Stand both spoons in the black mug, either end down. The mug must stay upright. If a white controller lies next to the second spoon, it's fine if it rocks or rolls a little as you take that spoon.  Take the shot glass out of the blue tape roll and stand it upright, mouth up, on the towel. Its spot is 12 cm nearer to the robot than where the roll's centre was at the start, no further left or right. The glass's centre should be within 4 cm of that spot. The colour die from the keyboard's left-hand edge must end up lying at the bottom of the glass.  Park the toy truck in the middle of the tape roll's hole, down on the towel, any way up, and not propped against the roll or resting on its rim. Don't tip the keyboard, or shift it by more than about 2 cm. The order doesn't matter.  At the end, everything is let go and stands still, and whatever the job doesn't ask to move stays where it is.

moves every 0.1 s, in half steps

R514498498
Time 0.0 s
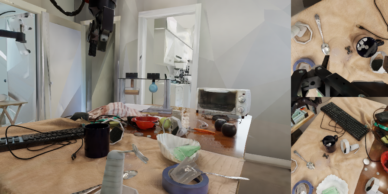C506 R463487376490599490449504586088e396394291

R525496494
R555498490501504502494
R583502485501504502494
R586502489501504502495
R595514490499504502487
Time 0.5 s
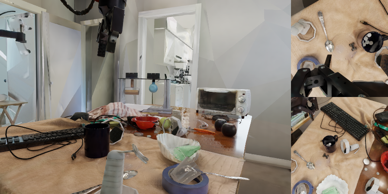C506 R471487374488599491453502588081e399394293

R598524492498504501487
R602530492498504501489
R582524496
R582528496498502501488
R586532495500504500488
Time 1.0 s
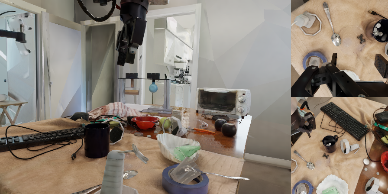C506 R485493371486599491456502590061e408395298

R594538495500504500491
R580530495
R582534494498502499487
R584538494498504499487
R592544493499504498491
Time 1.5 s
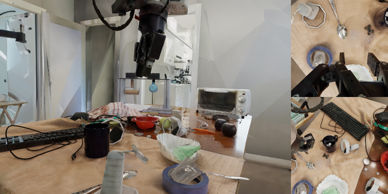C506 R497500369484598492460501592043e417397304

R577536494
R581540492500502500489
R584544494500504500488
R592548493500504500489
R576538496
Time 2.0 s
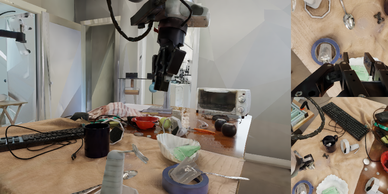C506 R509508367483598492464501593032e427401308

R576542496500504500500
R579546497500504500500
R586552495500506500500
R572542497
R576546496502504501500
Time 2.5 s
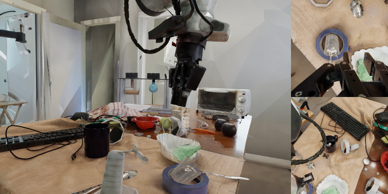C506 R520517364481598492468502595032e436406313

R579550497502504501500
R585556498502506501500
R571544502504504501500
R571550502504506501500
R574552503505506503500
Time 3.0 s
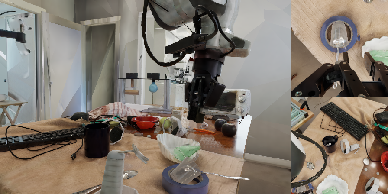C506 R531527362480598491471503596032e446414316

R580558501505508503500
R568546503505506503500
R568552503505504503500
R570556502505504503500
R571560502504504501500
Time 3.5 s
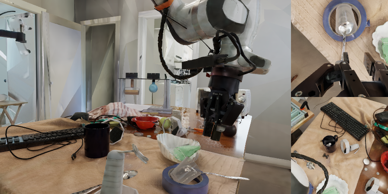C506 R541537360478597493475502597032e455423318

R561550501504504501500
R554548500
R549542504
R545538505
R543532504504502501500
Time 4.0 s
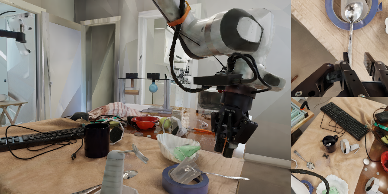C506 R548546359478597493477502597032e462432320

R539528503
R532522503
R528516504
R524514503
R522512504
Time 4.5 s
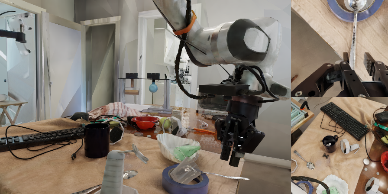C506 R552551358478597493478502597032e465437320

R520512503
R518510503
R515506502
R513502502
R511498503
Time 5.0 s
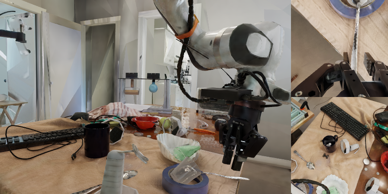C506 R553554358478597493478502597032e466439321

R509496503
R507494504
R507494504
R507496502
hold
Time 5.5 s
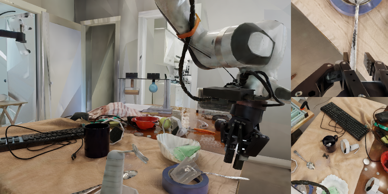C506 R554553359478597495477500597032e466440321

hold
hold
hold
hold
hold
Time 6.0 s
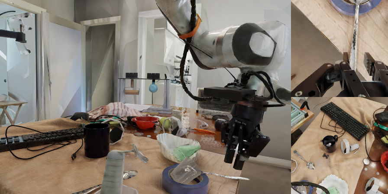C506 R554553359477597495477500597032e466441321

hold
R496506499
R496512499
R492524500
R490534501
R490534501
R492534502
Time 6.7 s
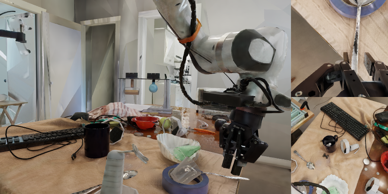C506 R553557358475597494477500597032e467442321

R495530504
R497526505503502495500
R497524505503502495500
R497522505503502495500
R497522505502500493500
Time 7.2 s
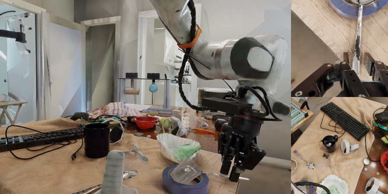C506 R552561358475597494478500598032e468444321

R497518505502500493500
R497514505502500493500
R497510505
R497506505
R497506505
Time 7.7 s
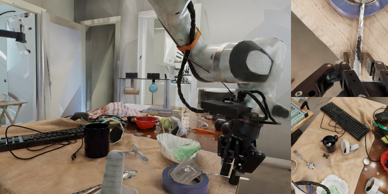C506 R552562358475597495478500598032e468444321

R497504505
R497504505
R495504504
R494504502
R492504502
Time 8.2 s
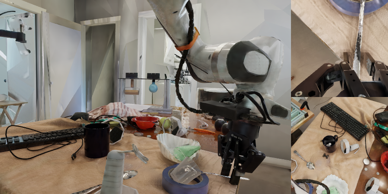C506 R553562358478597495478500598032e467443321

R494504502499500502468
R494504502499500502468
R494504500499500502471
R495500497499500502482
R496500495499502502489
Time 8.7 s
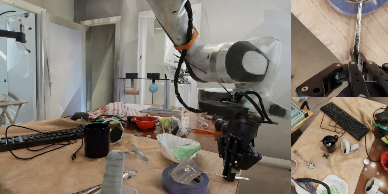C506 R552562359478598496478499598010e467442321

R496500495499502502490
R496500495499502502490
R496500495
R496500495
R496500495
R496500495
R496500495
R496500495
R496500495
R496500495
R496500495
R496500495
R496500495
R496500495
R501498498
R506494498500500500490
R520482503501500496490
R533472507502500491490
R552458512502500487490
R568444517503500480490
R575432521505498475490
R576426523506498471490
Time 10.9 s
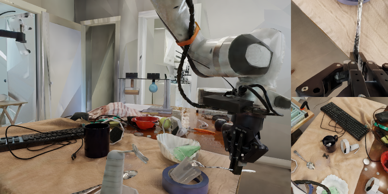C506 R558557361484599498479499598010e466441321

R563412523507494467490
R549400523506490463490
R519382521508484458490
R492368521508478456490
R458368527510470457490
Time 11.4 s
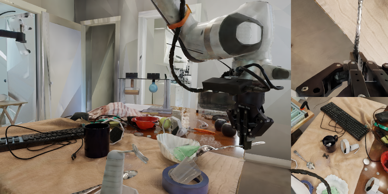C506 R566542367506600505474496596010e460430320

R431374533514466462490
R413398538514462471490
R408420542514462477490
R411434545515464481490
R441450532512474486490
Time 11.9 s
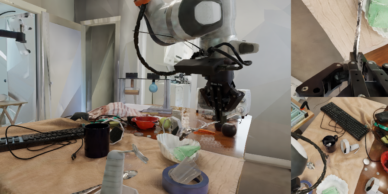C506 R551528375517597516456493589010e446413315

R445452533513474488490
R449448538515472487490
R442444549518468484490
R459450537514474485490
R455448537514474485490
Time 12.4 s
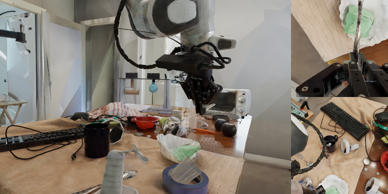C506 R539524383517595526443488581010e439408312

R451444540516472485490
R443440548518468484490
R461448537512476486490
R456448534514474483490
R450448536516472483490
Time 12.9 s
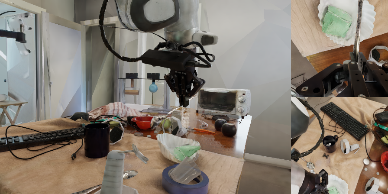C506 R528519390515592537432483571010e433404309

R447448539518470482490
R438446537518466482490
R434446537519464480490
R442448530517468480490
R440450529517468480490
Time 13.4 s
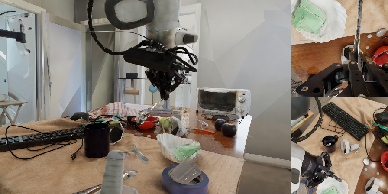C506 R513514397511586551419478554010e425400307

R436450530518466478490
R443452527517468480490
R438452529517468480490
R433450533518464482490
R436450532518466484490
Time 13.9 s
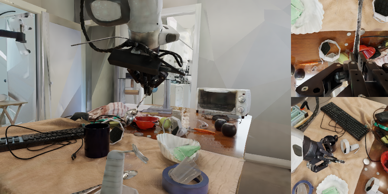C506 R500511402507579561409480537010e418397306

R431448533518464484490
R427448536520464484490
R433450535520466484490
R427454534520464484490
R420456534521462481490
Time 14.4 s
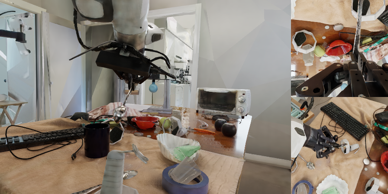C506 R485507406498572569403481516010e411396304

R434460530520466484490
R429464528522466483490
R422468525524462482490
R435470521520468484490
R435472520520468484490
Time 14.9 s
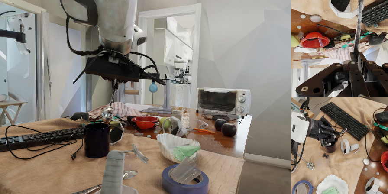C506 R471507409487564575401486495010e406395303

R435472521522468483490
R439472520522468483490
R447472520520470484490
R457472517519474486490
R466470519517478487490
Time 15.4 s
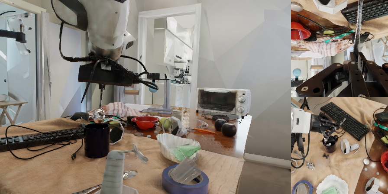C506 R459507410477558578403492478010e404395302

R472470519516482489490
R478470517514486490490
R484470517512488490490
R486470517512488490490
R486470517512488490490
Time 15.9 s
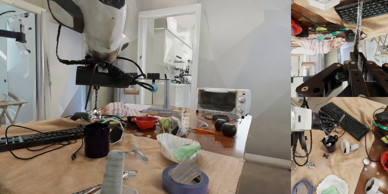C506 R454507411473556578404494471010e403395302

R486470517514488490490
R490472516512490490490
R494472514510492491490
R500470515510494493490
R503468516508494493490
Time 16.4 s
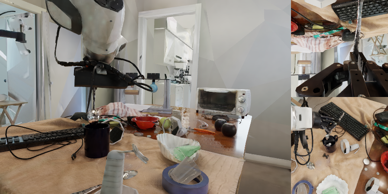C506 R452508411471555578405496468010e403395302

R505468515508494493490
R505470515508494493490
R504472513507496494490
R505480511505498496490
R503488510
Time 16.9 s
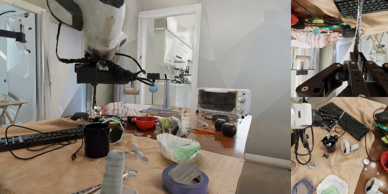C506 R453504412471553580406500466010e402395301

R502498506
R503502503
R502504501
R502504501
R501504502
R501506502
R501506502
R501506502
hold
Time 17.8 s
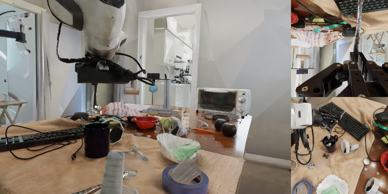C506 R453504413471553580406500466010e402395301

hold
hold
hold
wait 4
R501508498
R501516496
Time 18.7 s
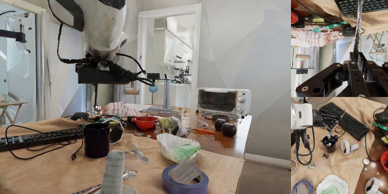C506 R453504413471553580406500466010e403395302

R503538491
R504558486
R507578481
R510586478
R511574480
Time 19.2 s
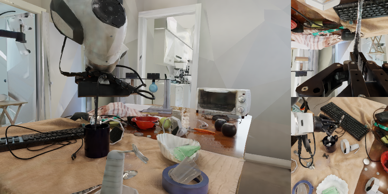C506 R453513412470551580406499465010e410396304

R511564482
R511552486
R511544488
R512536490
R512530492
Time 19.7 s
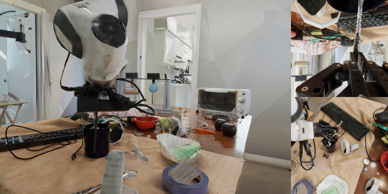C506 R453522409470551580406499465010e417398307

R512528492
R513526494
R513524494
R511522495
R511520495
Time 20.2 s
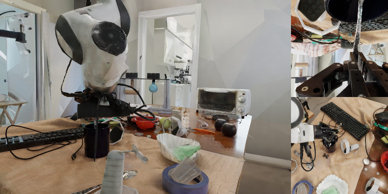C506 R453525409470551580406499465010e420399308

R511516495
R511512495
R511508495
R511506495
R509506495
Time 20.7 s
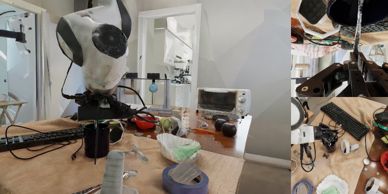C506 R454527409470552580406499466010e422399308

R507504496
R504502499
hold
hold
hold
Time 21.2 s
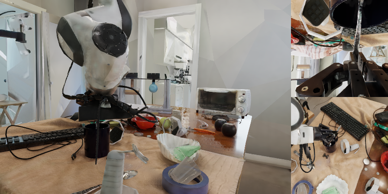C506 R455527408471553580406500466010e422399308

hold
hold
R498500501500500500522
R500500500500500500522
R499500498500500500521
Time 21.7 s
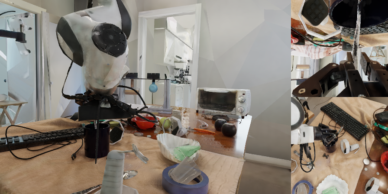C506 R455527408471553580406500466025e422399308

R499500498500500500512
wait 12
R500496494
R503490489
R508476477
R512460463
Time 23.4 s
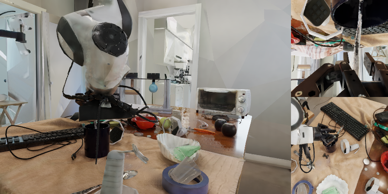C506 R456527408472553580406500467032e421399308

R522446449492504502500
R528436441488506508500
R540436438479514513500
R547440440472520517500
R551454441468526518506
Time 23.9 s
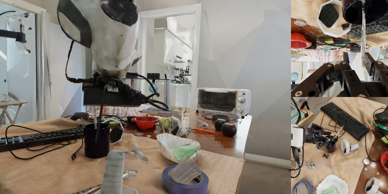C506 R465519400476560577403493476033e413396303

R558468443463532517506
R561482446461534518509
R564490449460534518500
R568494455460536518508
R573496457460536518500
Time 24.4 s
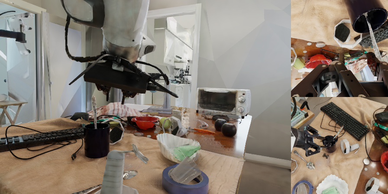C506 R476517390484574565402479499045e408395301

R573498459460536518507
R573502459460536518500
R576508461460538518508
R578514462460538518505
R579518464460538518508
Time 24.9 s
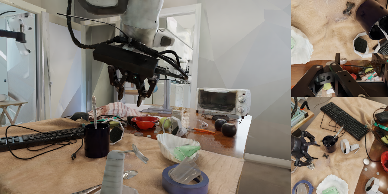C506 R488517382488587547408473527056e411396301

R581522465460538518500
R581524465462538520506
R580524466462538520500
R576526462461538522500
R574526461459538523500
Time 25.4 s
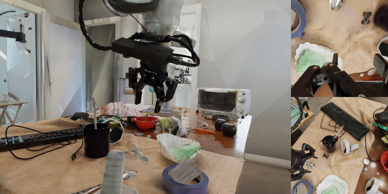C506 R501521375488595529419474553063e422398303

R573526459459538523500
R575528459459538523500
R575530459456538521500
R573532459456538521500
R572534462454538520500
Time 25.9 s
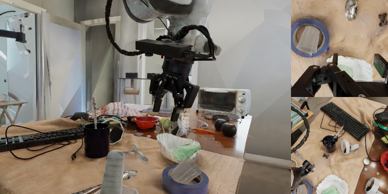C506 R512526368480597511437479575063e436404305

R571536460454536520500
R575544457453536518500
R574546455455534518500
R562540463464526511500
R554538465469520509500
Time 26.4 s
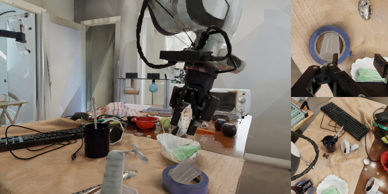C506 R522533362469595497454488588063e449414310

R544532466473516506500
R538526466474512504500
R533522469478510502500
R529518471480510502500
R524510474481508499500
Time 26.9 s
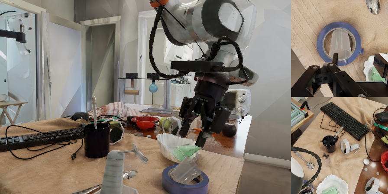C506 R527539359466594493459492591063e456420311

R519508473481506499500
R517508474481504499500
R517510474483504499500
R517512472483504499500
R515510473483504499500
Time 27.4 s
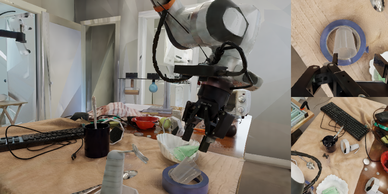C506 R528542358465593492461493592063e457423312

R513506475483502499500
R513500480485502498500
R511498480485502498500
R511496480485502498500
R509496481485502498500
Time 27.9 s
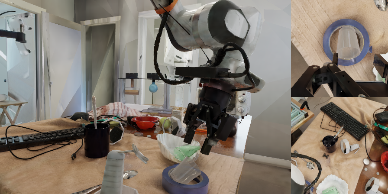C506 R529542356465593490461495592063e458423312

R508496485487502500500
R506498492492502500500
R503500495
hold
hold
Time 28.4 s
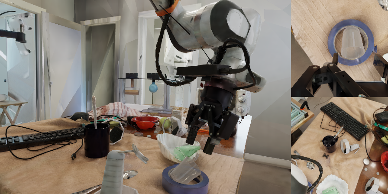C506 R530542355465593486462500592063e458425314

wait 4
R496504499
R494510500
R489524497501502498500
R484538494
R484534496
R487538498503502495500
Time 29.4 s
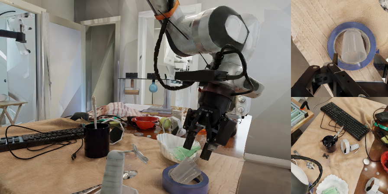C506 R528545354464592485462500593063e459425314

R491536497504502493500
R491534497504502493500
R493528496505502494500
R493526498503502495500
R496524499503502495500
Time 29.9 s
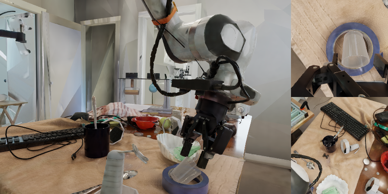C506 R526550353464592485463500593063e459425314

R496526499503502495500
R496524499505502494500
R496522499505502494500
R496520499503502495500
R498516499503502495500
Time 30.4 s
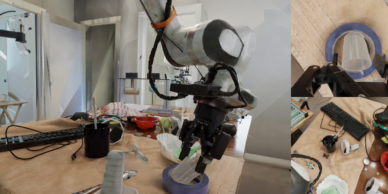C506 R525552353464592486463500593063e459426314

R500514500503502495500
R501512502505502494500
R501510502505500494500
R501510502505500494500
R501508502505500494500
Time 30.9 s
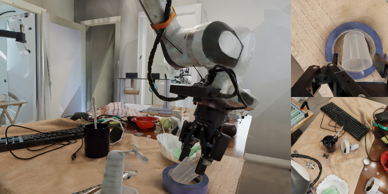C506 R526553353465593486463500593063e460426314

R498506501
hold
R497496497
R497492497
R497490497
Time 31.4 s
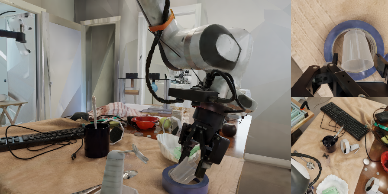C506 R526555353467593487463500593063e459426314

R498492499
R498494501
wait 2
R499504502
R499502502
hold
R501502504
R501502504
R501502504
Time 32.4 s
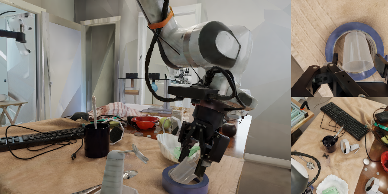C506 R525554353467593487463500593063e459425313

R501502504
R501502504
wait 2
R501502502500502500460
R502502501500502500460
R502502501500500500460
R502502501500500500460
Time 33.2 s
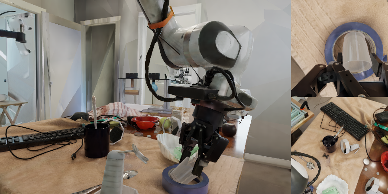C506 R525554353467593488463499593049e459425313

R502502501500500500460
R502502501500500500460
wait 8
R502496501
R500490500
R500474500498502501490
R498458499
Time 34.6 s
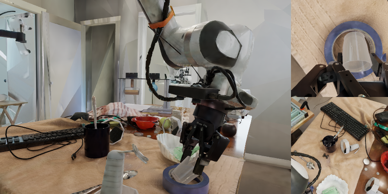C506 R526553354467594488463499593049e459424313

R493448492494510495490
R485442484491516492490
R475444474486528488490
R467448466482536482490
R462458457481540479490
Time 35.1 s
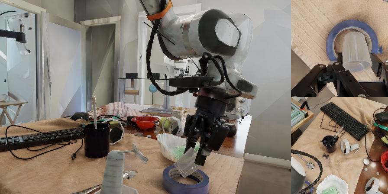C506 R527548353471595489476504597049e456421313

R463464453479542473490
R462466449477542471490
R461466447475542472490
R462468449475542472490
R462468449476544470490
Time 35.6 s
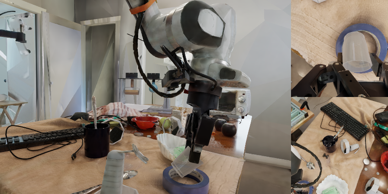C506 R525545349482597485505516599049e448414312

R462474451476544470490
R460476451478544469490
R459480454478542469490
R460482456479542471490
R460484458479542471490
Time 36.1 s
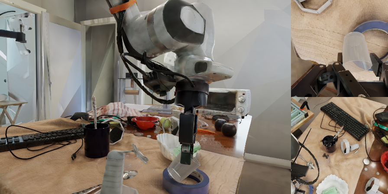C506 R521545344492597477535525590049e442410313

R460484458481542470490
R463484459481544470490
R463484459481544470490
R462486457481544470490
R462488457481542470490
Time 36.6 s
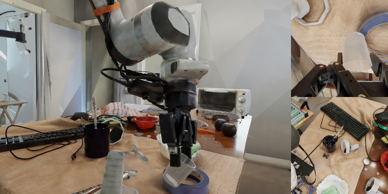C506 R518545340500594467563526573049e438408314

R462490457481542470490
R462492457481542470490
R462496457479542473490
R460500458479544473490
R460504456477544473490
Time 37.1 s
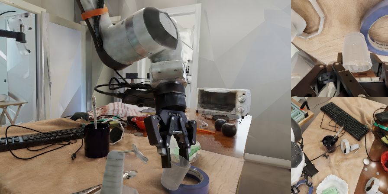C506 R515545338506591458584518551049e435407316

R459508454476546476490
R460512456474546476490
R465514460474544476490
R473510466474542475490
R481504470475540474490
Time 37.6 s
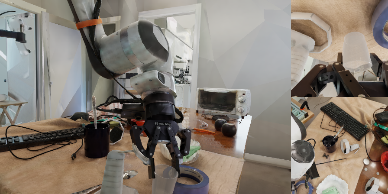C506 R508550334504585447597509523049e436409321

R491494476479530479490
R496492478482522482490
R498492478483520484490
R499490477484516488490
R499494477487510491490
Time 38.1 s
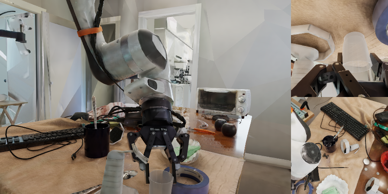C506 R507552333503581442600502509049e437411324

R500496479488506493490
R500498479490504495490
R500498479490502495490
R500498479491502497490
R500498479491502497490
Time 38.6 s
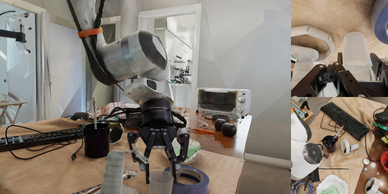C506 R507552333503581441600501507049e437412325

R500498479491502497490
R498498480491502497490
R498498480491500497490
R498498480491500497490
R498498480491500497490
R499498482493500498490
R499498482493500498490
R499498482493500498490
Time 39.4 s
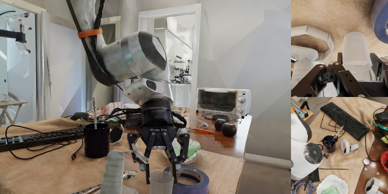C506 R507552333504580440600500507049e437412325

R499498482493500498490
R495498485
R495498491
R495498491
R495498491
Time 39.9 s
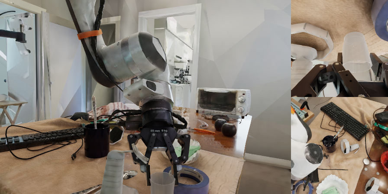C506 R507552332505579439600500507049e437412326

R494498493
R494500495
R495500497
R496500499
R496500499
R496500499
R496498499501500502519
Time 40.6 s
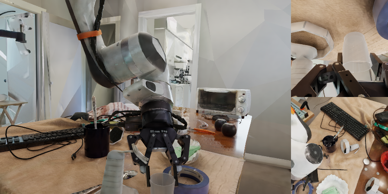C506 R507552331505578438600499507049e437412326

R496498499501500502519
R496498501501500502519
R499498504502500499511
R507494508
R507494508
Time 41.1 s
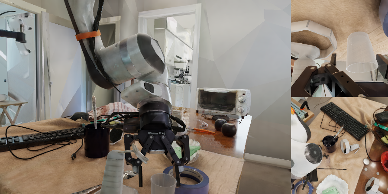C506 R506552330504578437600500507068e437412326

R507494508
R507494508
R507494508
R504496505
R501498504
hold
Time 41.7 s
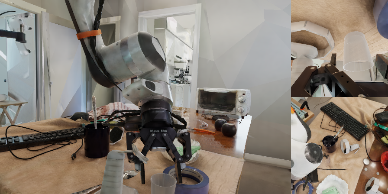C506 R507551331505578438600499507068e436412326

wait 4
R497494503
R497488505
R497470509
R496452514
R489436520501498504500
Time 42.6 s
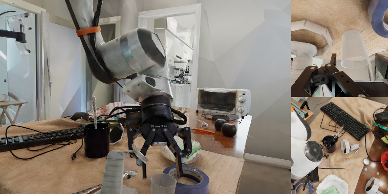C506 R508548333506579439600498507068e435410325

R483424526502496508500
R474426537510488514500
R464434546518480518500
R457448551523474522495
R448462551528470525495
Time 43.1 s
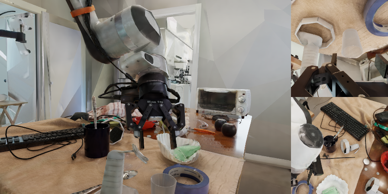C506 R505537342507585448598502517064e429405319

R447480553531468526493
R450492555535466525500
R453500554535464525494
R455506553536464523500
R458508554536464523495
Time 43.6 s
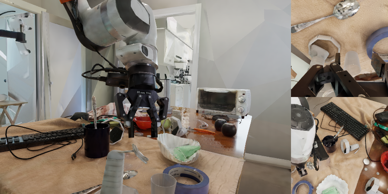C506 R497535355504595468592510539056e423401313

R458510554536464523500
R458514554536464523500
R460516554536464523500
R460520554536464523500
R462522553535464521500
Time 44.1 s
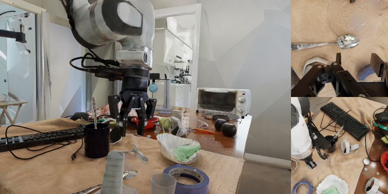C506 R489538366495599490579510560053e422400311

R464526553535464521500
R464530553535464521500
R465538552533466519500
R471544550530468518500
R482540537523476514500
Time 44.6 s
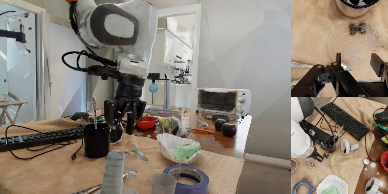C506 R481542376483598508564505577053e423401312

R486542531518482511500
R490540530515486508500
R493536531512488507500
R495534531510490505500
R498530528508492506500
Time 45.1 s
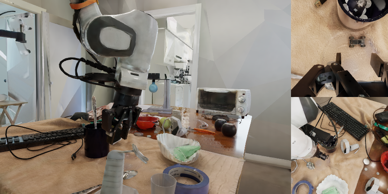C506 R478546380478597514558501582053e426402315

R499528525507494504500
R501526523506494505500
R500526521506496505500
R501528523506496505500
R504524520505498503500
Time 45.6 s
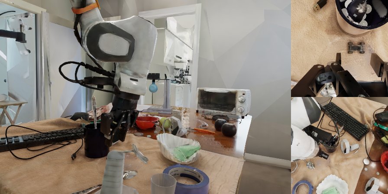C506 R476549382476596515556501583053e428404317

R507520515
R508516512
R508512512
R508512512
R507512510
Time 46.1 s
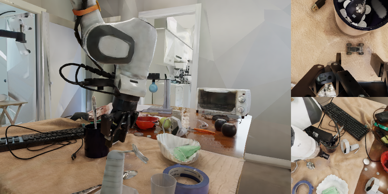C506 R476550383476596516555500583053e429404317

R507512508
R506510505
R503506503
hold
hold
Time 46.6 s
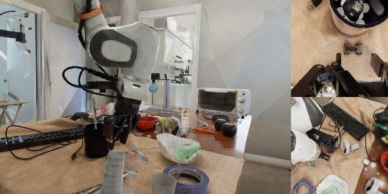C506 R477552384475595517555500583053e431406318

R498496501
R498496499
R498496499
R498496499
R498496499
R498496499
R498496499
R498496499
R498496499
R498496499
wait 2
R497500497
R497500497
R497500497
R497500497
hold
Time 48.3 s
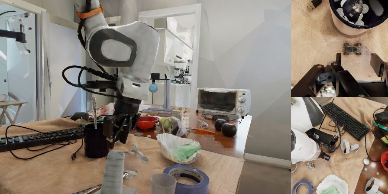C506 R477551384475595517555500584053e430405318

hold
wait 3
R499508502
R497514503
R493528506
R492538509
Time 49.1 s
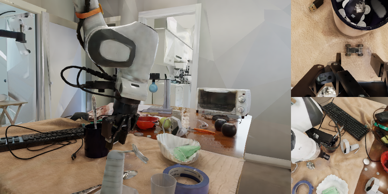C506 R476552384475595517555500583053e430405318

R493542511
R495544512
R498542513
R502540512
R502538512
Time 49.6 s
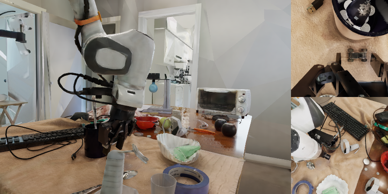C506 R474557384475596516556500583053e432407320

R503532511
R503530511
R504530513
R504528513
R506526513
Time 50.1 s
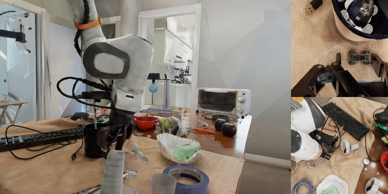C506 R473559385475596516556501583053e433408322

R506522513
R508518512
R508516512502494499500
R508516512502494499500
R508516512
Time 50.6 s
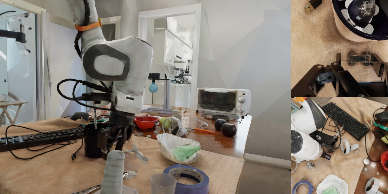C506 R474560385475596516555500584053e434409322

R507512510
R504508507
R503502503
hold
R501500502500500500460
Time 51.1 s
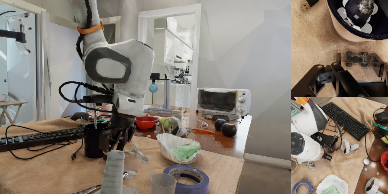C506 R474562386475596516554500584052e435410324

R500500500500500500460
R500500500500500500460
R497500497500500500461
R497500497500500500463
R497500497500500500463
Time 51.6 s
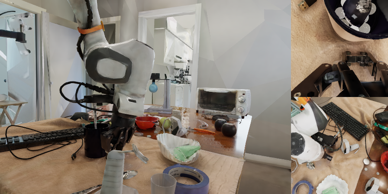C506 R475562387475596517554499584037e435410323

R497500497500500500463
R497500497
R497500497
R497500497
R497500497
R497500497
R497500497
R497500497
R497500497
R497500497
R497500497
R497500497
R497500497
R498492494
R500486494
R509466489
R518446482500496500490
R540426467499488498490
R558408449497478497490
R572410435494472495490
R579418430494468493490
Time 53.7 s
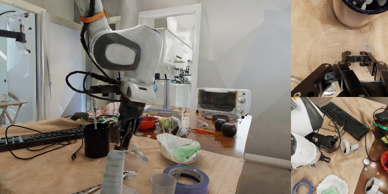C506 R483553382478596515546497589037e433407319

R574432434494470493490
R572446435493468496490
R574454434493466496490
R575460436492468494490
R580464432492466494490
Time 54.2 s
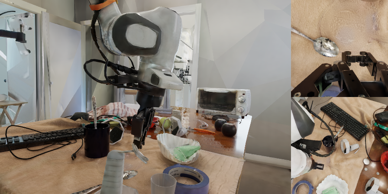C506 R496546373481598510528495596037e433405315

R583468429492466494490
R579472430490468495490
R583484429490468495490
R584494431490468495490
R580502434491470497490
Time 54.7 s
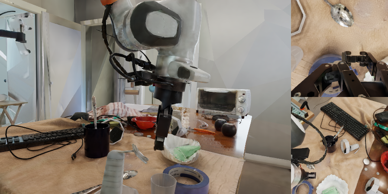C506 R509543363485599506508495600037e436406313

R560502449491478498490
R553506453489482499490
R546508459489486499490
R546508459491488498490
R544508460492488500490
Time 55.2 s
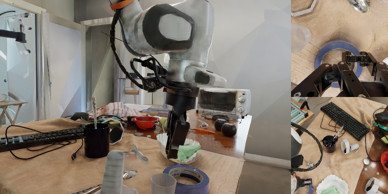C506 R515546358487599504499496600037e440408313

R543506462491490498490
R540502465491492498490
R535502471493494498490
R533502471493496498490
R533504471493496498490
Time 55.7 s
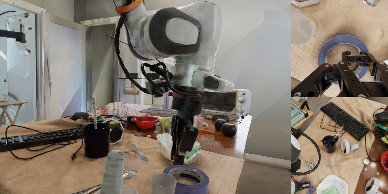C506 R518549355486599503495497600037e442410313

R533506471493496498490
R532502474493496498490
R530498476493498498490
R527494477493498498490
R525492480493498498490
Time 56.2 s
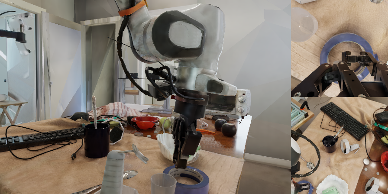C506 R520550354486599502494497600037e444411314

R523492479493498498490
R523492479493498498490
R518492482
R511494486
R502496493
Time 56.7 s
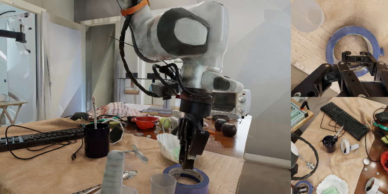C506 R523549352488599500493499600037e444411313

hold
R496500501
R496500501
R497500503
hold
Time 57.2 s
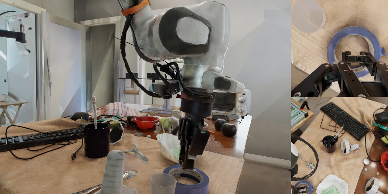C506 R523549351487599499494500600037e444412313

hold
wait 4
R499506502
R498510501
R500522500
R500534500
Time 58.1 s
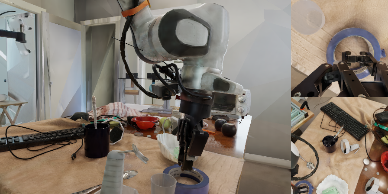C506 R522551351486599499494500600037e445412314

R502540501
R507540504
R510534505
R512530507505500494490
R512526507505500494490
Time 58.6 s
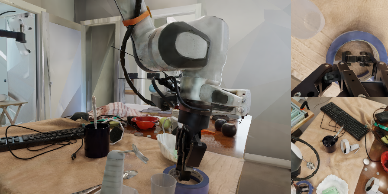C506 R521556351485599498493501600037e447415315

R512524505505500494490
R512522505505500494490
R512522505505500494490
R512518505505500494490
R510514505505500494490
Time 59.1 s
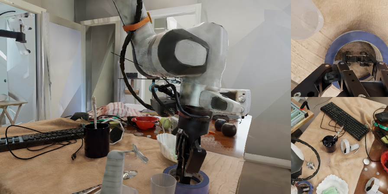C506 R521559351485599497493502600037e449416316

R510508505505500494490
R510506505505500494490
R512504505505500494490
R512504505505500494490
R507504504
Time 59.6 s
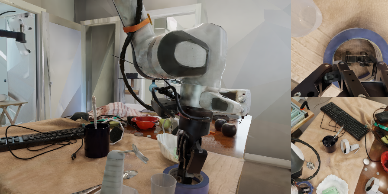C506 R522560352487599498493501600037e449416316

R502504501
hold
hold
R496500499
R496500499
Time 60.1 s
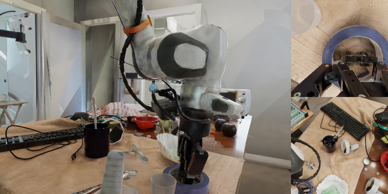C506 R523561352488599499493500600037e450417316

R496498499
R498498499
hold
hold
hold
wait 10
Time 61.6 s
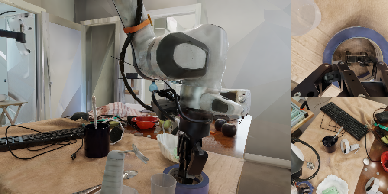C506 R523560352487599499493500600037e449417316

R498500501500500500514
R498500501500500500507
R500500500500500500507
hold
hold
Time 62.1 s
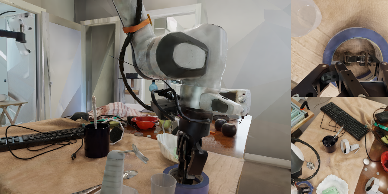C506 R523560352487599499493500600043e449416316

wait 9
R500494500
R500486500
R498468501
R496450499
R480432497499494502500
R464418492497486503500
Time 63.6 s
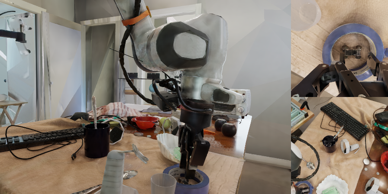C506 R524554353489599501492498600043e446413314

R436414490493474504492
R414416486491464505492
R396432481490458503488
R389448479488456502494
R407466476490464501500
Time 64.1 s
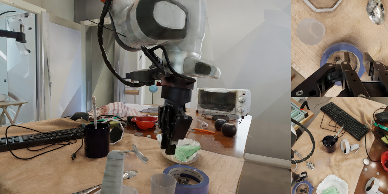C506 R510542353489599498472499596029e434404309

R407480476490464501500
R407486476490460501500
R425492479489466499500
R421498482491464497500
R420502482493460496500
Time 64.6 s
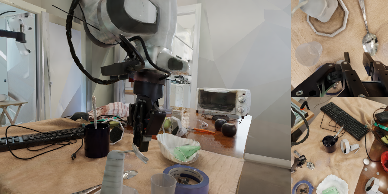C506 R494540351489599492452502587029e425400306

R433504485493466496500
R430514483494464495500
R433518485494464495500
R439520485494468495500
R448522486494474495500
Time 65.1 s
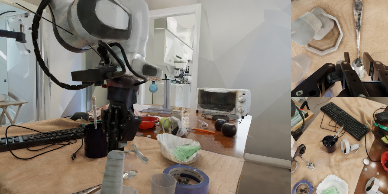C506 R480544349491599488435503576029e419397304

R459520489496478495500
R470520490496482495500
R477518492496484495500
R484514494496486495500
R489508497496490495500
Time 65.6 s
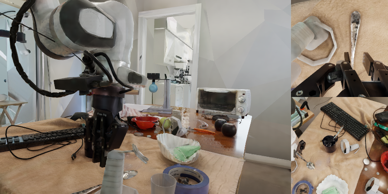C506 R474548347492599486429505570029e418397304

R493508498497492497500
R494508500499494496500
R494510500499494496500
R494512500499494496500
R496510499497494497500
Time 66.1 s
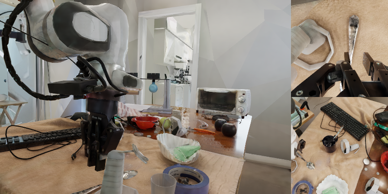C506 R471550346493599486428504569029e418397304

R501506502497494497500
R505504503497494497500
R506502505497496497500
R506502505497496497500
R506502505497496497500
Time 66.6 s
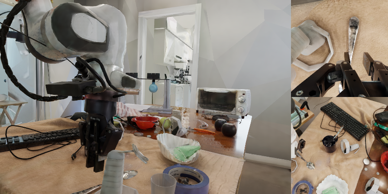C506 R471551346494599485426505567029e418397304

R506502505
R505502503
R507502502
R506502500
R506502500
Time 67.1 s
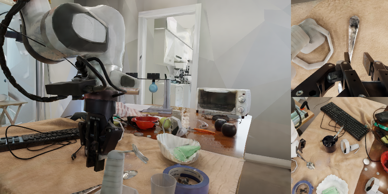C506 R471550347495599485426506567029e418397304

R506502500
R504504501
hold
hold
hold
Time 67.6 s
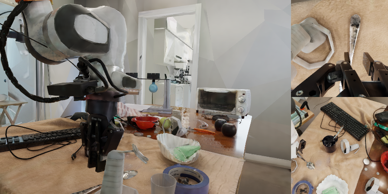C506 R472551347495599484426506567029e418397305

hold
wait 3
R499504498
R499512496
R498526494
R496536493500502500500
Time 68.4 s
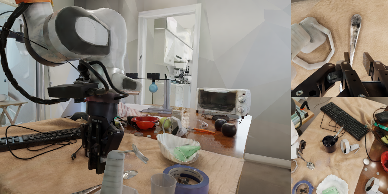C506 R472552347495599484426507567029e420398306

R496538493
R494536493
R496530493
R496524495
R498522494
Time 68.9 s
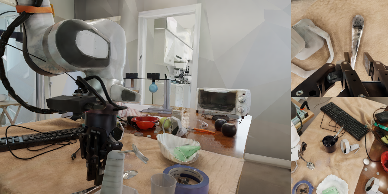C506 R471558346494599484426507567029e424400309

R499516496
R499514496
R497514497
R499512496
R498510499
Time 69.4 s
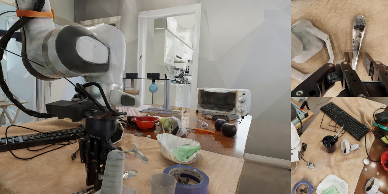C506 R471561345494599484426507567029e426401310

R499506498
R499504498
hold
hold
R500502500502502499471
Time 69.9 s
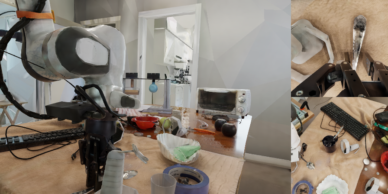C506 R471561345495599484426507567027e427401310

R498500499502502499471
R498500499500502500474
R497502497500502500485
R497500497500500500490
R497500497500500500490
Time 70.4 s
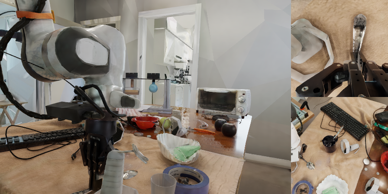C506 R471561345495599485427507568010e426401310

R497500497500500500490
R497500497
R497500497
R497500497
R497500497
R497500497
R497500497
R497500497
R497500497
R497500497
R497500497
R497500497
R497500497
R497490497497500503490
R496478499495500506490
R496450499489500512490
R495420504482500518490
R493390517480502525490
R493370531481504529490
R479366550486512531490
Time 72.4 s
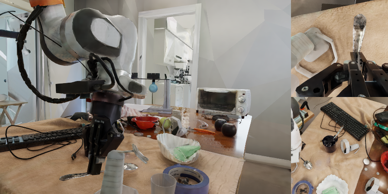C506 R471549344484595473429508570010e422399308

R469372564491518534490
R453382579496526537490
R445392588499532538490
R441398595501538537490
R439400597499540538490
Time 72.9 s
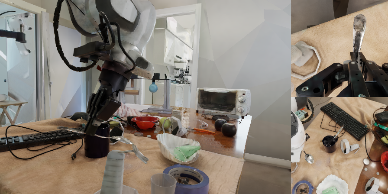C506 R464531355462589475443499582010e419398307

R444408598499542538490
R446416600499542538490
R453426600499542540490
R456432599499542540490
R460434597499542540490
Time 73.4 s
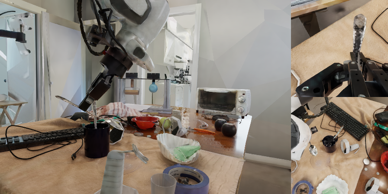C506 R456520368441580487469493595010e422399309

R464432596500542542490
R469434593502542541490
R473436592502542541490
R476440588504542541490
R478444586504542541490
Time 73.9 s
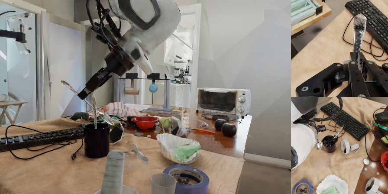C506 R452513381426567505499492600010e426401311

R479446584504542541490
R481446583504542541490
R486452565505530532490
R487456562505526532490
R487456560507526529490
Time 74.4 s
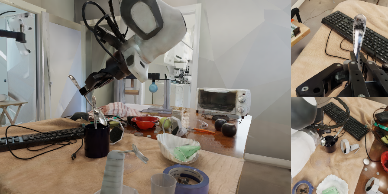C506 R449511390419555522524495597009e430403313

R486458558507526529490
R487462554508524527490
R487466548507520525490
R488468543508518521490
R488470543508518521490
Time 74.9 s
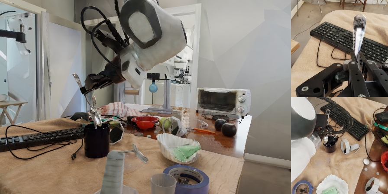C506 R448511396417546533537500593009e432404314

R491468538509514516490
R493470538508514514490
R495472539508514514490
R496472535510512512490
R497472532509508508490
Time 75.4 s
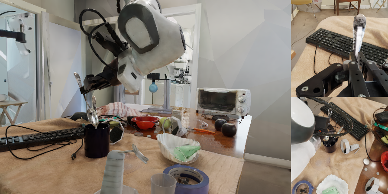C506 R447511398417541538542503591009e433405314

R498472530510506505490
R500470529510506505490
R500470529510506505490
R500470527510506505490
R498474521507502504490
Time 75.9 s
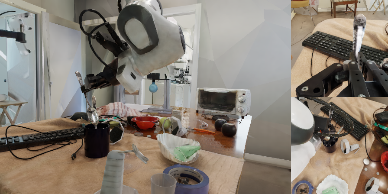C506 R447510400417539541545502589009e433405314

R498480513507500502490
R497484509
R495486504
R496490499
R497492497
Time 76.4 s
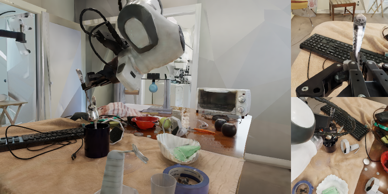C506 R447508402417538542545500589009e433405314

R499496496
R501498496
hold
hold
hold
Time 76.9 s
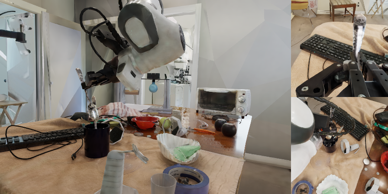C506 R447507402417537542545500589009e433405314

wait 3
R499510498
R499516498
R503538497
R507558496
R511582495
R515594493
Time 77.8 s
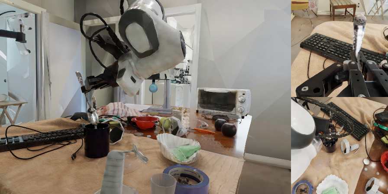C506 R447511401417536542545499590009e435406315

R515586495
R516578499
R517568501
R518560503496500495490
R518552505496500495490
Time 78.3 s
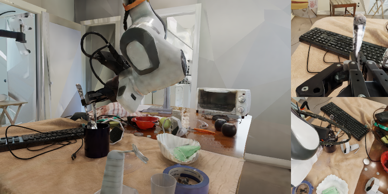C506 R448521400416535542545500589009e440410318

R518548503496500495490
R518546503496500495490
R517548501498500494490
R515550502498498494490
R515552502496498495490
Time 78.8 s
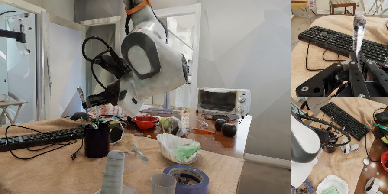C506 R448523400416535543545500589010e442412319

R513552502496498495490
R513548502496498495490
R513540500496498495490
R513534500496498495490
R511532501496498493490
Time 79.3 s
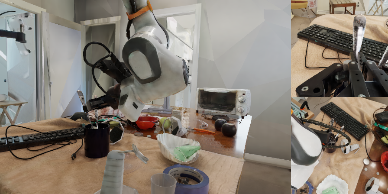C506 R449526400416535543545500589009e443413320

R511530501496498493490
R508526500496498495490
R504518499
R500510500
R498504501
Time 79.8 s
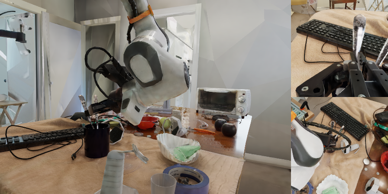C506 R450530400417537542545500589009e444415321

hold
hold
hold
hold
hold
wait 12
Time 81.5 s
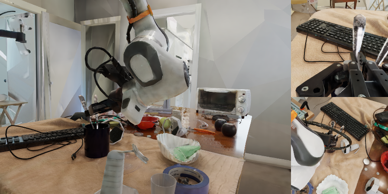C506 R450530400417538541544500590009e444415321

R498498499500500500520
R499500498500500500520
R500500500500500500520
R500500500500500500510
hold
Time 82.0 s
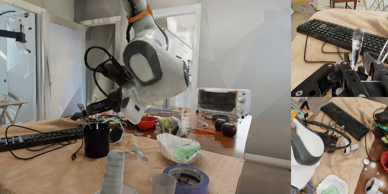C506 R450529400417538541544500590030e444414321

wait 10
R504494499
R508488498
R515470493
R524452489
R528432488
R530414487498500501500
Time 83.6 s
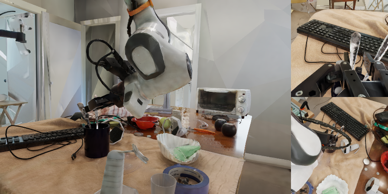C506 R453524399418539542545499589030e441412319

R520406504492504494500
R506402521486506489500
R486414544480508483500
R468430562476510476500
R463458559476510476500
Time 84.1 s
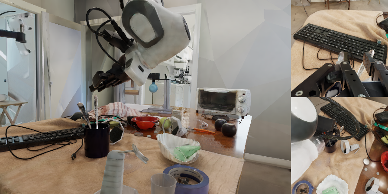C506 R454509406424549542550502587030e432405314

R457480565475510474500
R457498567475514472500
R468508560478512475500
R466516562475514474506
R468522568475514474506
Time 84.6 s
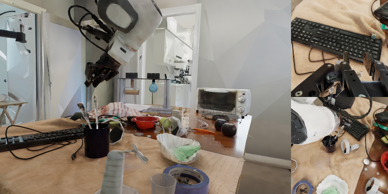C506 R447507419437567539556505582034e422401314

R473522562478514475500
R470528567476514476500
R469534572475514474500
R476532568479512477500
R475538576478514475500
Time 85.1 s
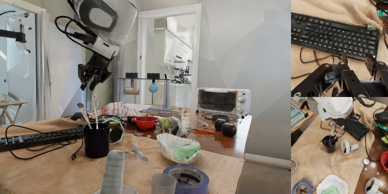C506 R440512429453582532564507577036e417401318

R477548584478514475500
R480548579479514479500
R478556586479514477500
R478562588476514476500
R483558582479514479500
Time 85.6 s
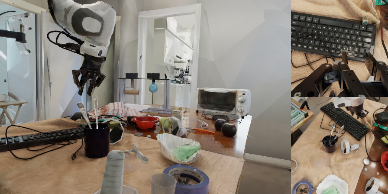C506 R435518440471593522571505571036e416404326

R482564585479514479500
R486570586478516475500
R491566580480514477500
R487572583480514477500
R485578582479514477500
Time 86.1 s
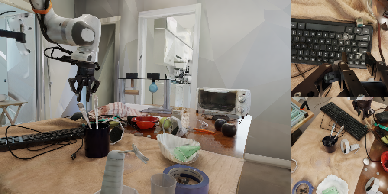C506 R430527451487598512577502564036e414411338

R488578577479512479500
R489578568481510485500
R492570559484508488500
R497562547487506491500
R501552539488506493500
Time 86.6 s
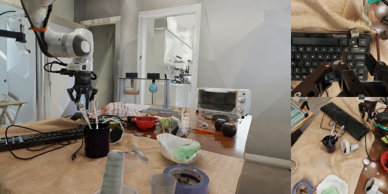C506 R426538461497600506580499560036e411421350

R501544531489504493500
R501536525490504495500
R500534521491502497500
R499532519491502497500
R501534516493502498500
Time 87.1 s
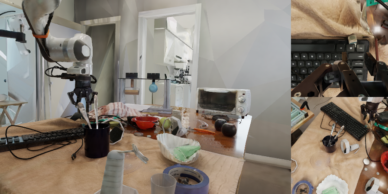C506 R426542464499600503581499559036e411426355

R498534515493502498500
R500534513493502498500
R499528511493500498500
R500524508493500498500
R502520506493500498500
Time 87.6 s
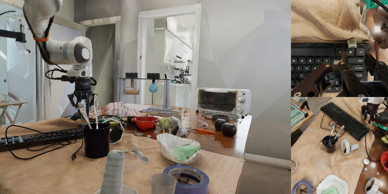C506 R425544466499600503581499559036e410428356

R503518503493502498500
R503516503493502498500
R503516503
R501516504
R499512504
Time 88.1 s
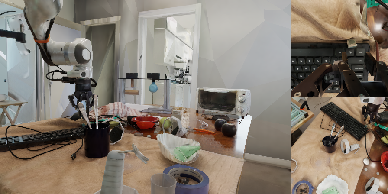C506 R426546466500600500581500558036e410430358

R501508502
hold
hold
R499494498
R499496498
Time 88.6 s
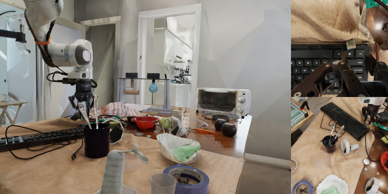C506 R426547467500600500581500558036e410431359

R499496496
R499498496
R499498496
R499498496
R499498496
R499498496
R499498496
R499498496
R499498496
R499498496
R499498496
R499498496
R497504497501498502500
R498510499501496502500
R494524502501492502500
R493536506502488501500
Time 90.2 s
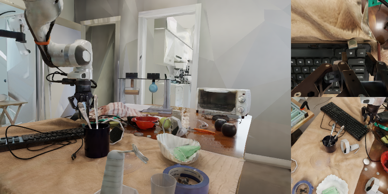C506 R426547465500600499581500559036e410431359

R495534510502488501500
R494540516504490501500
R496544520504490501500
R497544524506490500500
R497538526506492500500
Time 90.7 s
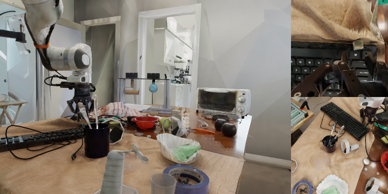C506 R425552464500600497579502562036e410433359

R498536528506492500500
R498534528506494500500
R500532529508494500500
R500532529509494502500
R500532529509496502500
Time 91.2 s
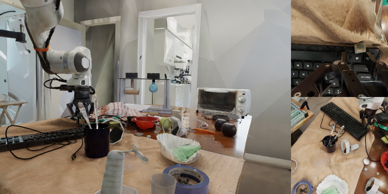C506 R424555464500600497578501562036e410434360

R500528527506496500500
R500524527506496500500
R500520527506496500500
R500518529506496500500
R500518529506496500500
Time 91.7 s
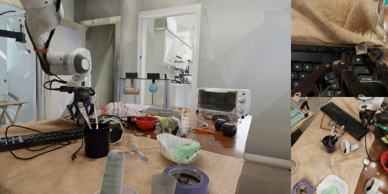C506 R424556464500600497578501562036e410435361

R500518529506496500500
R501516525506496500500
R501512518
R501506510
R502500506
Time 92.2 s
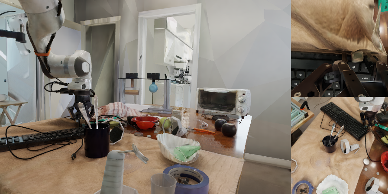C506 R424559467501600500577500564036e410437362

R501498502
R501498502
R501498502
hold
hold
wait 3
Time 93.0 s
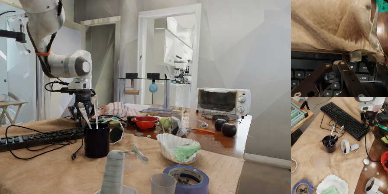C506 R425558468501600501577499564036e410437362

R497502497
R497502497
R497502497
R497502497
R497502497
R497502497
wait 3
R498502499501500502464
R498502499501500502464
R495500497501500502468
R498500499500500500478
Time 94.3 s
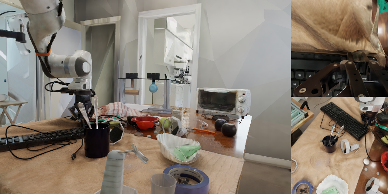C506 R425559467500600500577500564017e411437362

R499498498500500500482
R499498498500500500482
R499498498500500500482
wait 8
R499490498
R499480498
R507460496
R515438495
R542422481498506501490
R567414465496512501490
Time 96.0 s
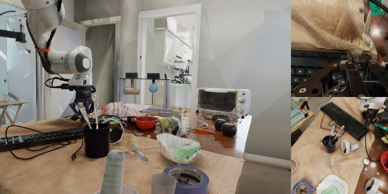C506 R426552469500600503577498564017e411434360

R586424447494518502490
R595434434492520502490
R593446428490522503490
R564462441490516501490
R557466439492516500490
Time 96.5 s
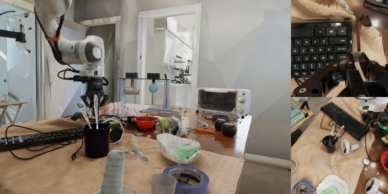C506 R442543461500600502584498555017e415427354

R556466435492518502490
R566464428492524502490
R555466440492520502490
R556466435492522502490
R556466429492524502490
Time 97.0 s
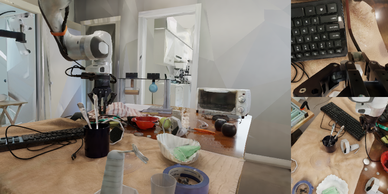C506 R452540453500600501588500547017e417422350

R562464421492526502490
R549468435494522502490
R550468431494522502490
R551468426494524502490
R557468418494528502490
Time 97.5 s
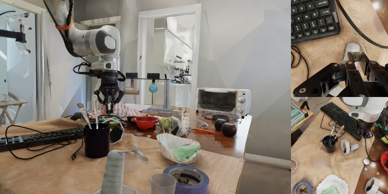C506 R462537442500600500593501537017e419418345

R545472434494522502490
R546472432494524502490
R548472429496524501490
R554472421496528501490
R541474435496522501490
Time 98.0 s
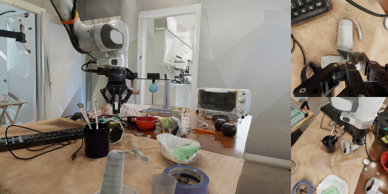C506 R471534431499600498597501526017e420413339

R543472433497522503490
R546474430497524503490
R551474420496528501490
R541476435496522501490
R541476434498522501490
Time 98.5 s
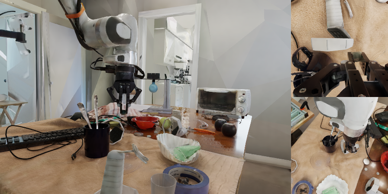C506 R479532419499600497599502515017e422410334

R541476429498524501490
R549476419498528501490
R539478436499522502490
R541478434499524502490
R540478432498524501490
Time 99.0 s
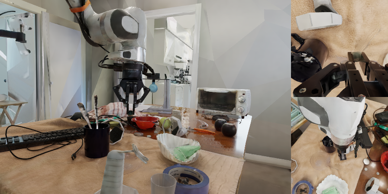C506 R487531407497600496600503503017e423407329

R545480422498526501490
R535480437498522501490
R536480433500522500490
R539480428500524500490
R544482418500526500490
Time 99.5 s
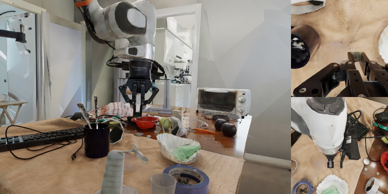C506 R493530394496600495600503492017e423405324

R535482437500522500490
R537484435500522500490
R536484431499524498490
R541486421499528498490
R533486436499522498490
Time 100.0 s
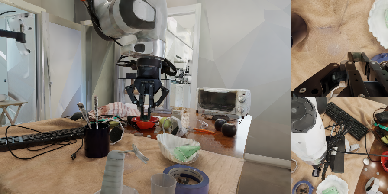C506 R500530381495600495598503480017e424403319

R534486431499522498490
R534488425498524499490
R537490416498526499490
R532488432498520499490
R531490428499520498490
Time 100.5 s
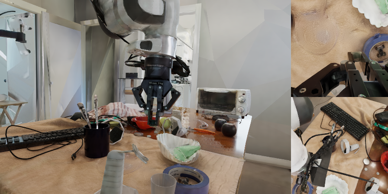C506 R504530368494600495595504469017e424402315

R530492424499522498490
R530494412497524497490
R525492430497520497490
R520494427497518497490
R518498421497516497490
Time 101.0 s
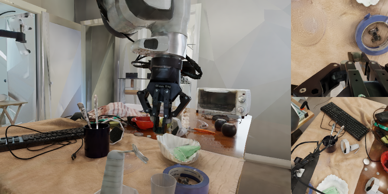C506 R507532355493600495591504459017e425401311

R517502411497516497490
R516498426497512497490
R510498430497508497490
R507498439497504497490
R506498444
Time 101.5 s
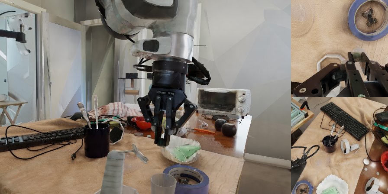C506 R507535344492600495588505453017e425400308

R505498448
R509496453
R509492460
R510492464
R511490466
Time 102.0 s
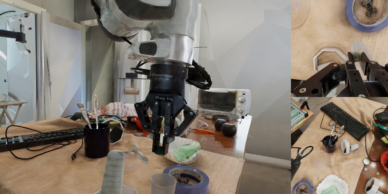C506 R506537338492600495588505453017e424399306

R511490467
R509492468
R510490470
R513488473
R515486479
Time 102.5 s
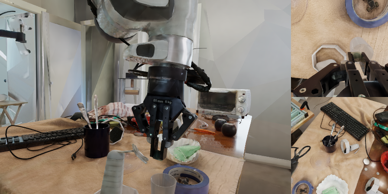C506 R505538336492600495588505453017e424399305

R515484481
R516484483
R518484482
R514486485
R510490491
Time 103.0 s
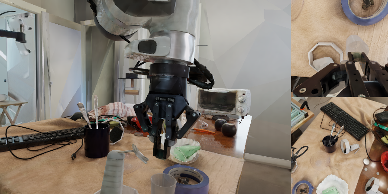C506 R507537334494600495588503453017e423399304

R505494496
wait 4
R499508496
R500512492
R500526487
R501536483
R502538485
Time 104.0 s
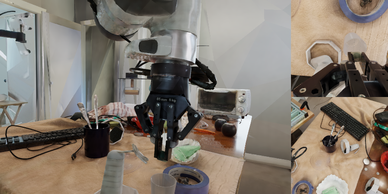C506 R507538332493600494588503453017e424399304

R503540491
R505540496
R504538501
R505534503
R504532505
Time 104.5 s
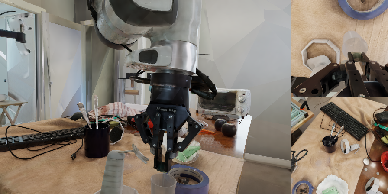C506 R507542330493599492588502453017e426400306

R504532507506500498490
R504530507506500498490
R504528507506500498490
R502526508
R502522508506500498490
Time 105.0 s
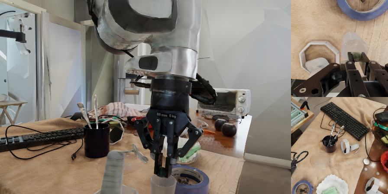C506 R507544330493599492588502452017e427401308

R502518508506500498490
R502516508506500498490
R502516508506498498490
R502516508506498498490
R502514506
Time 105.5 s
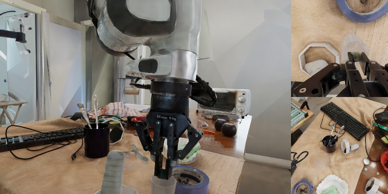C506 R507546331494600493588502453017e428401308

R501510504
R501504504
hold
hold
R500498500500500500514
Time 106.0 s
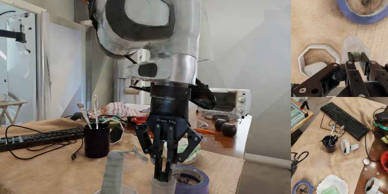C506 R507547331494600494588502453017e429402309

R500498500500502500514
R500498500500502500514
R500498500500500500506
hold
hold
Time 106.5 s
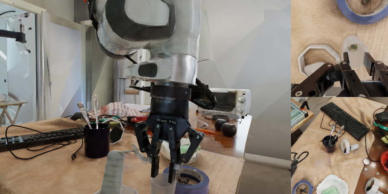C506 R507547331494600494588502453031e429402309

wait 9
R501490502
R501484502
R503460503500500500514
R504438505501500502514
R505406509499500502522
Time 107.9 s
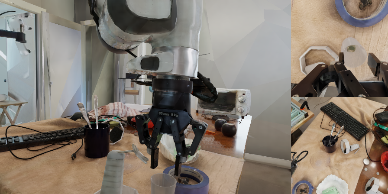C506 R509542333495600496588502453045e427400307

R505382509497502503512
R505372509497502503514
R505372509
R499400504495502504500
R497428503492502502500
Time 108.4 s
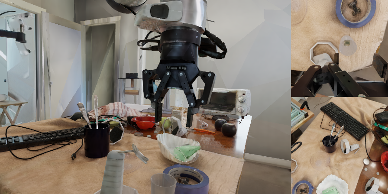C506 R512521336495600498589503454060e419397298

R493462498492502502500
R491486497490502503500
R490498495490502503500
R491500492490502503500
R492500494492502502500
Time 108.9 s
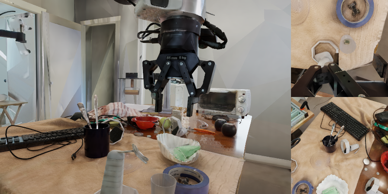C506 R512518336495600497589503454060e417396296

R491500492492502502500
R494500495494502502500
R497500497
hold
R503498497
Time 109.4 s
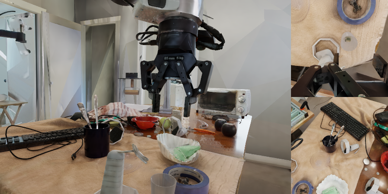C506 R510518336494600494588502453060e417396296

R503500497
hold
hold
hold
hold
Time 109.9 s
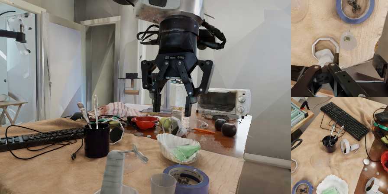C506 R511518335494600494588502453060e417396296

hold
hold
hold
hold
hold
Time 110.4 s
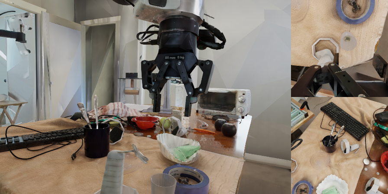C506 R511518335494600494588502453060e417396296

hold
hold
hold
hold
hold
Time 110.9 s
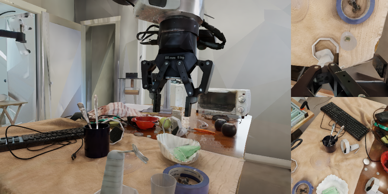C506 R511518335494600494588502453060e417396296

done
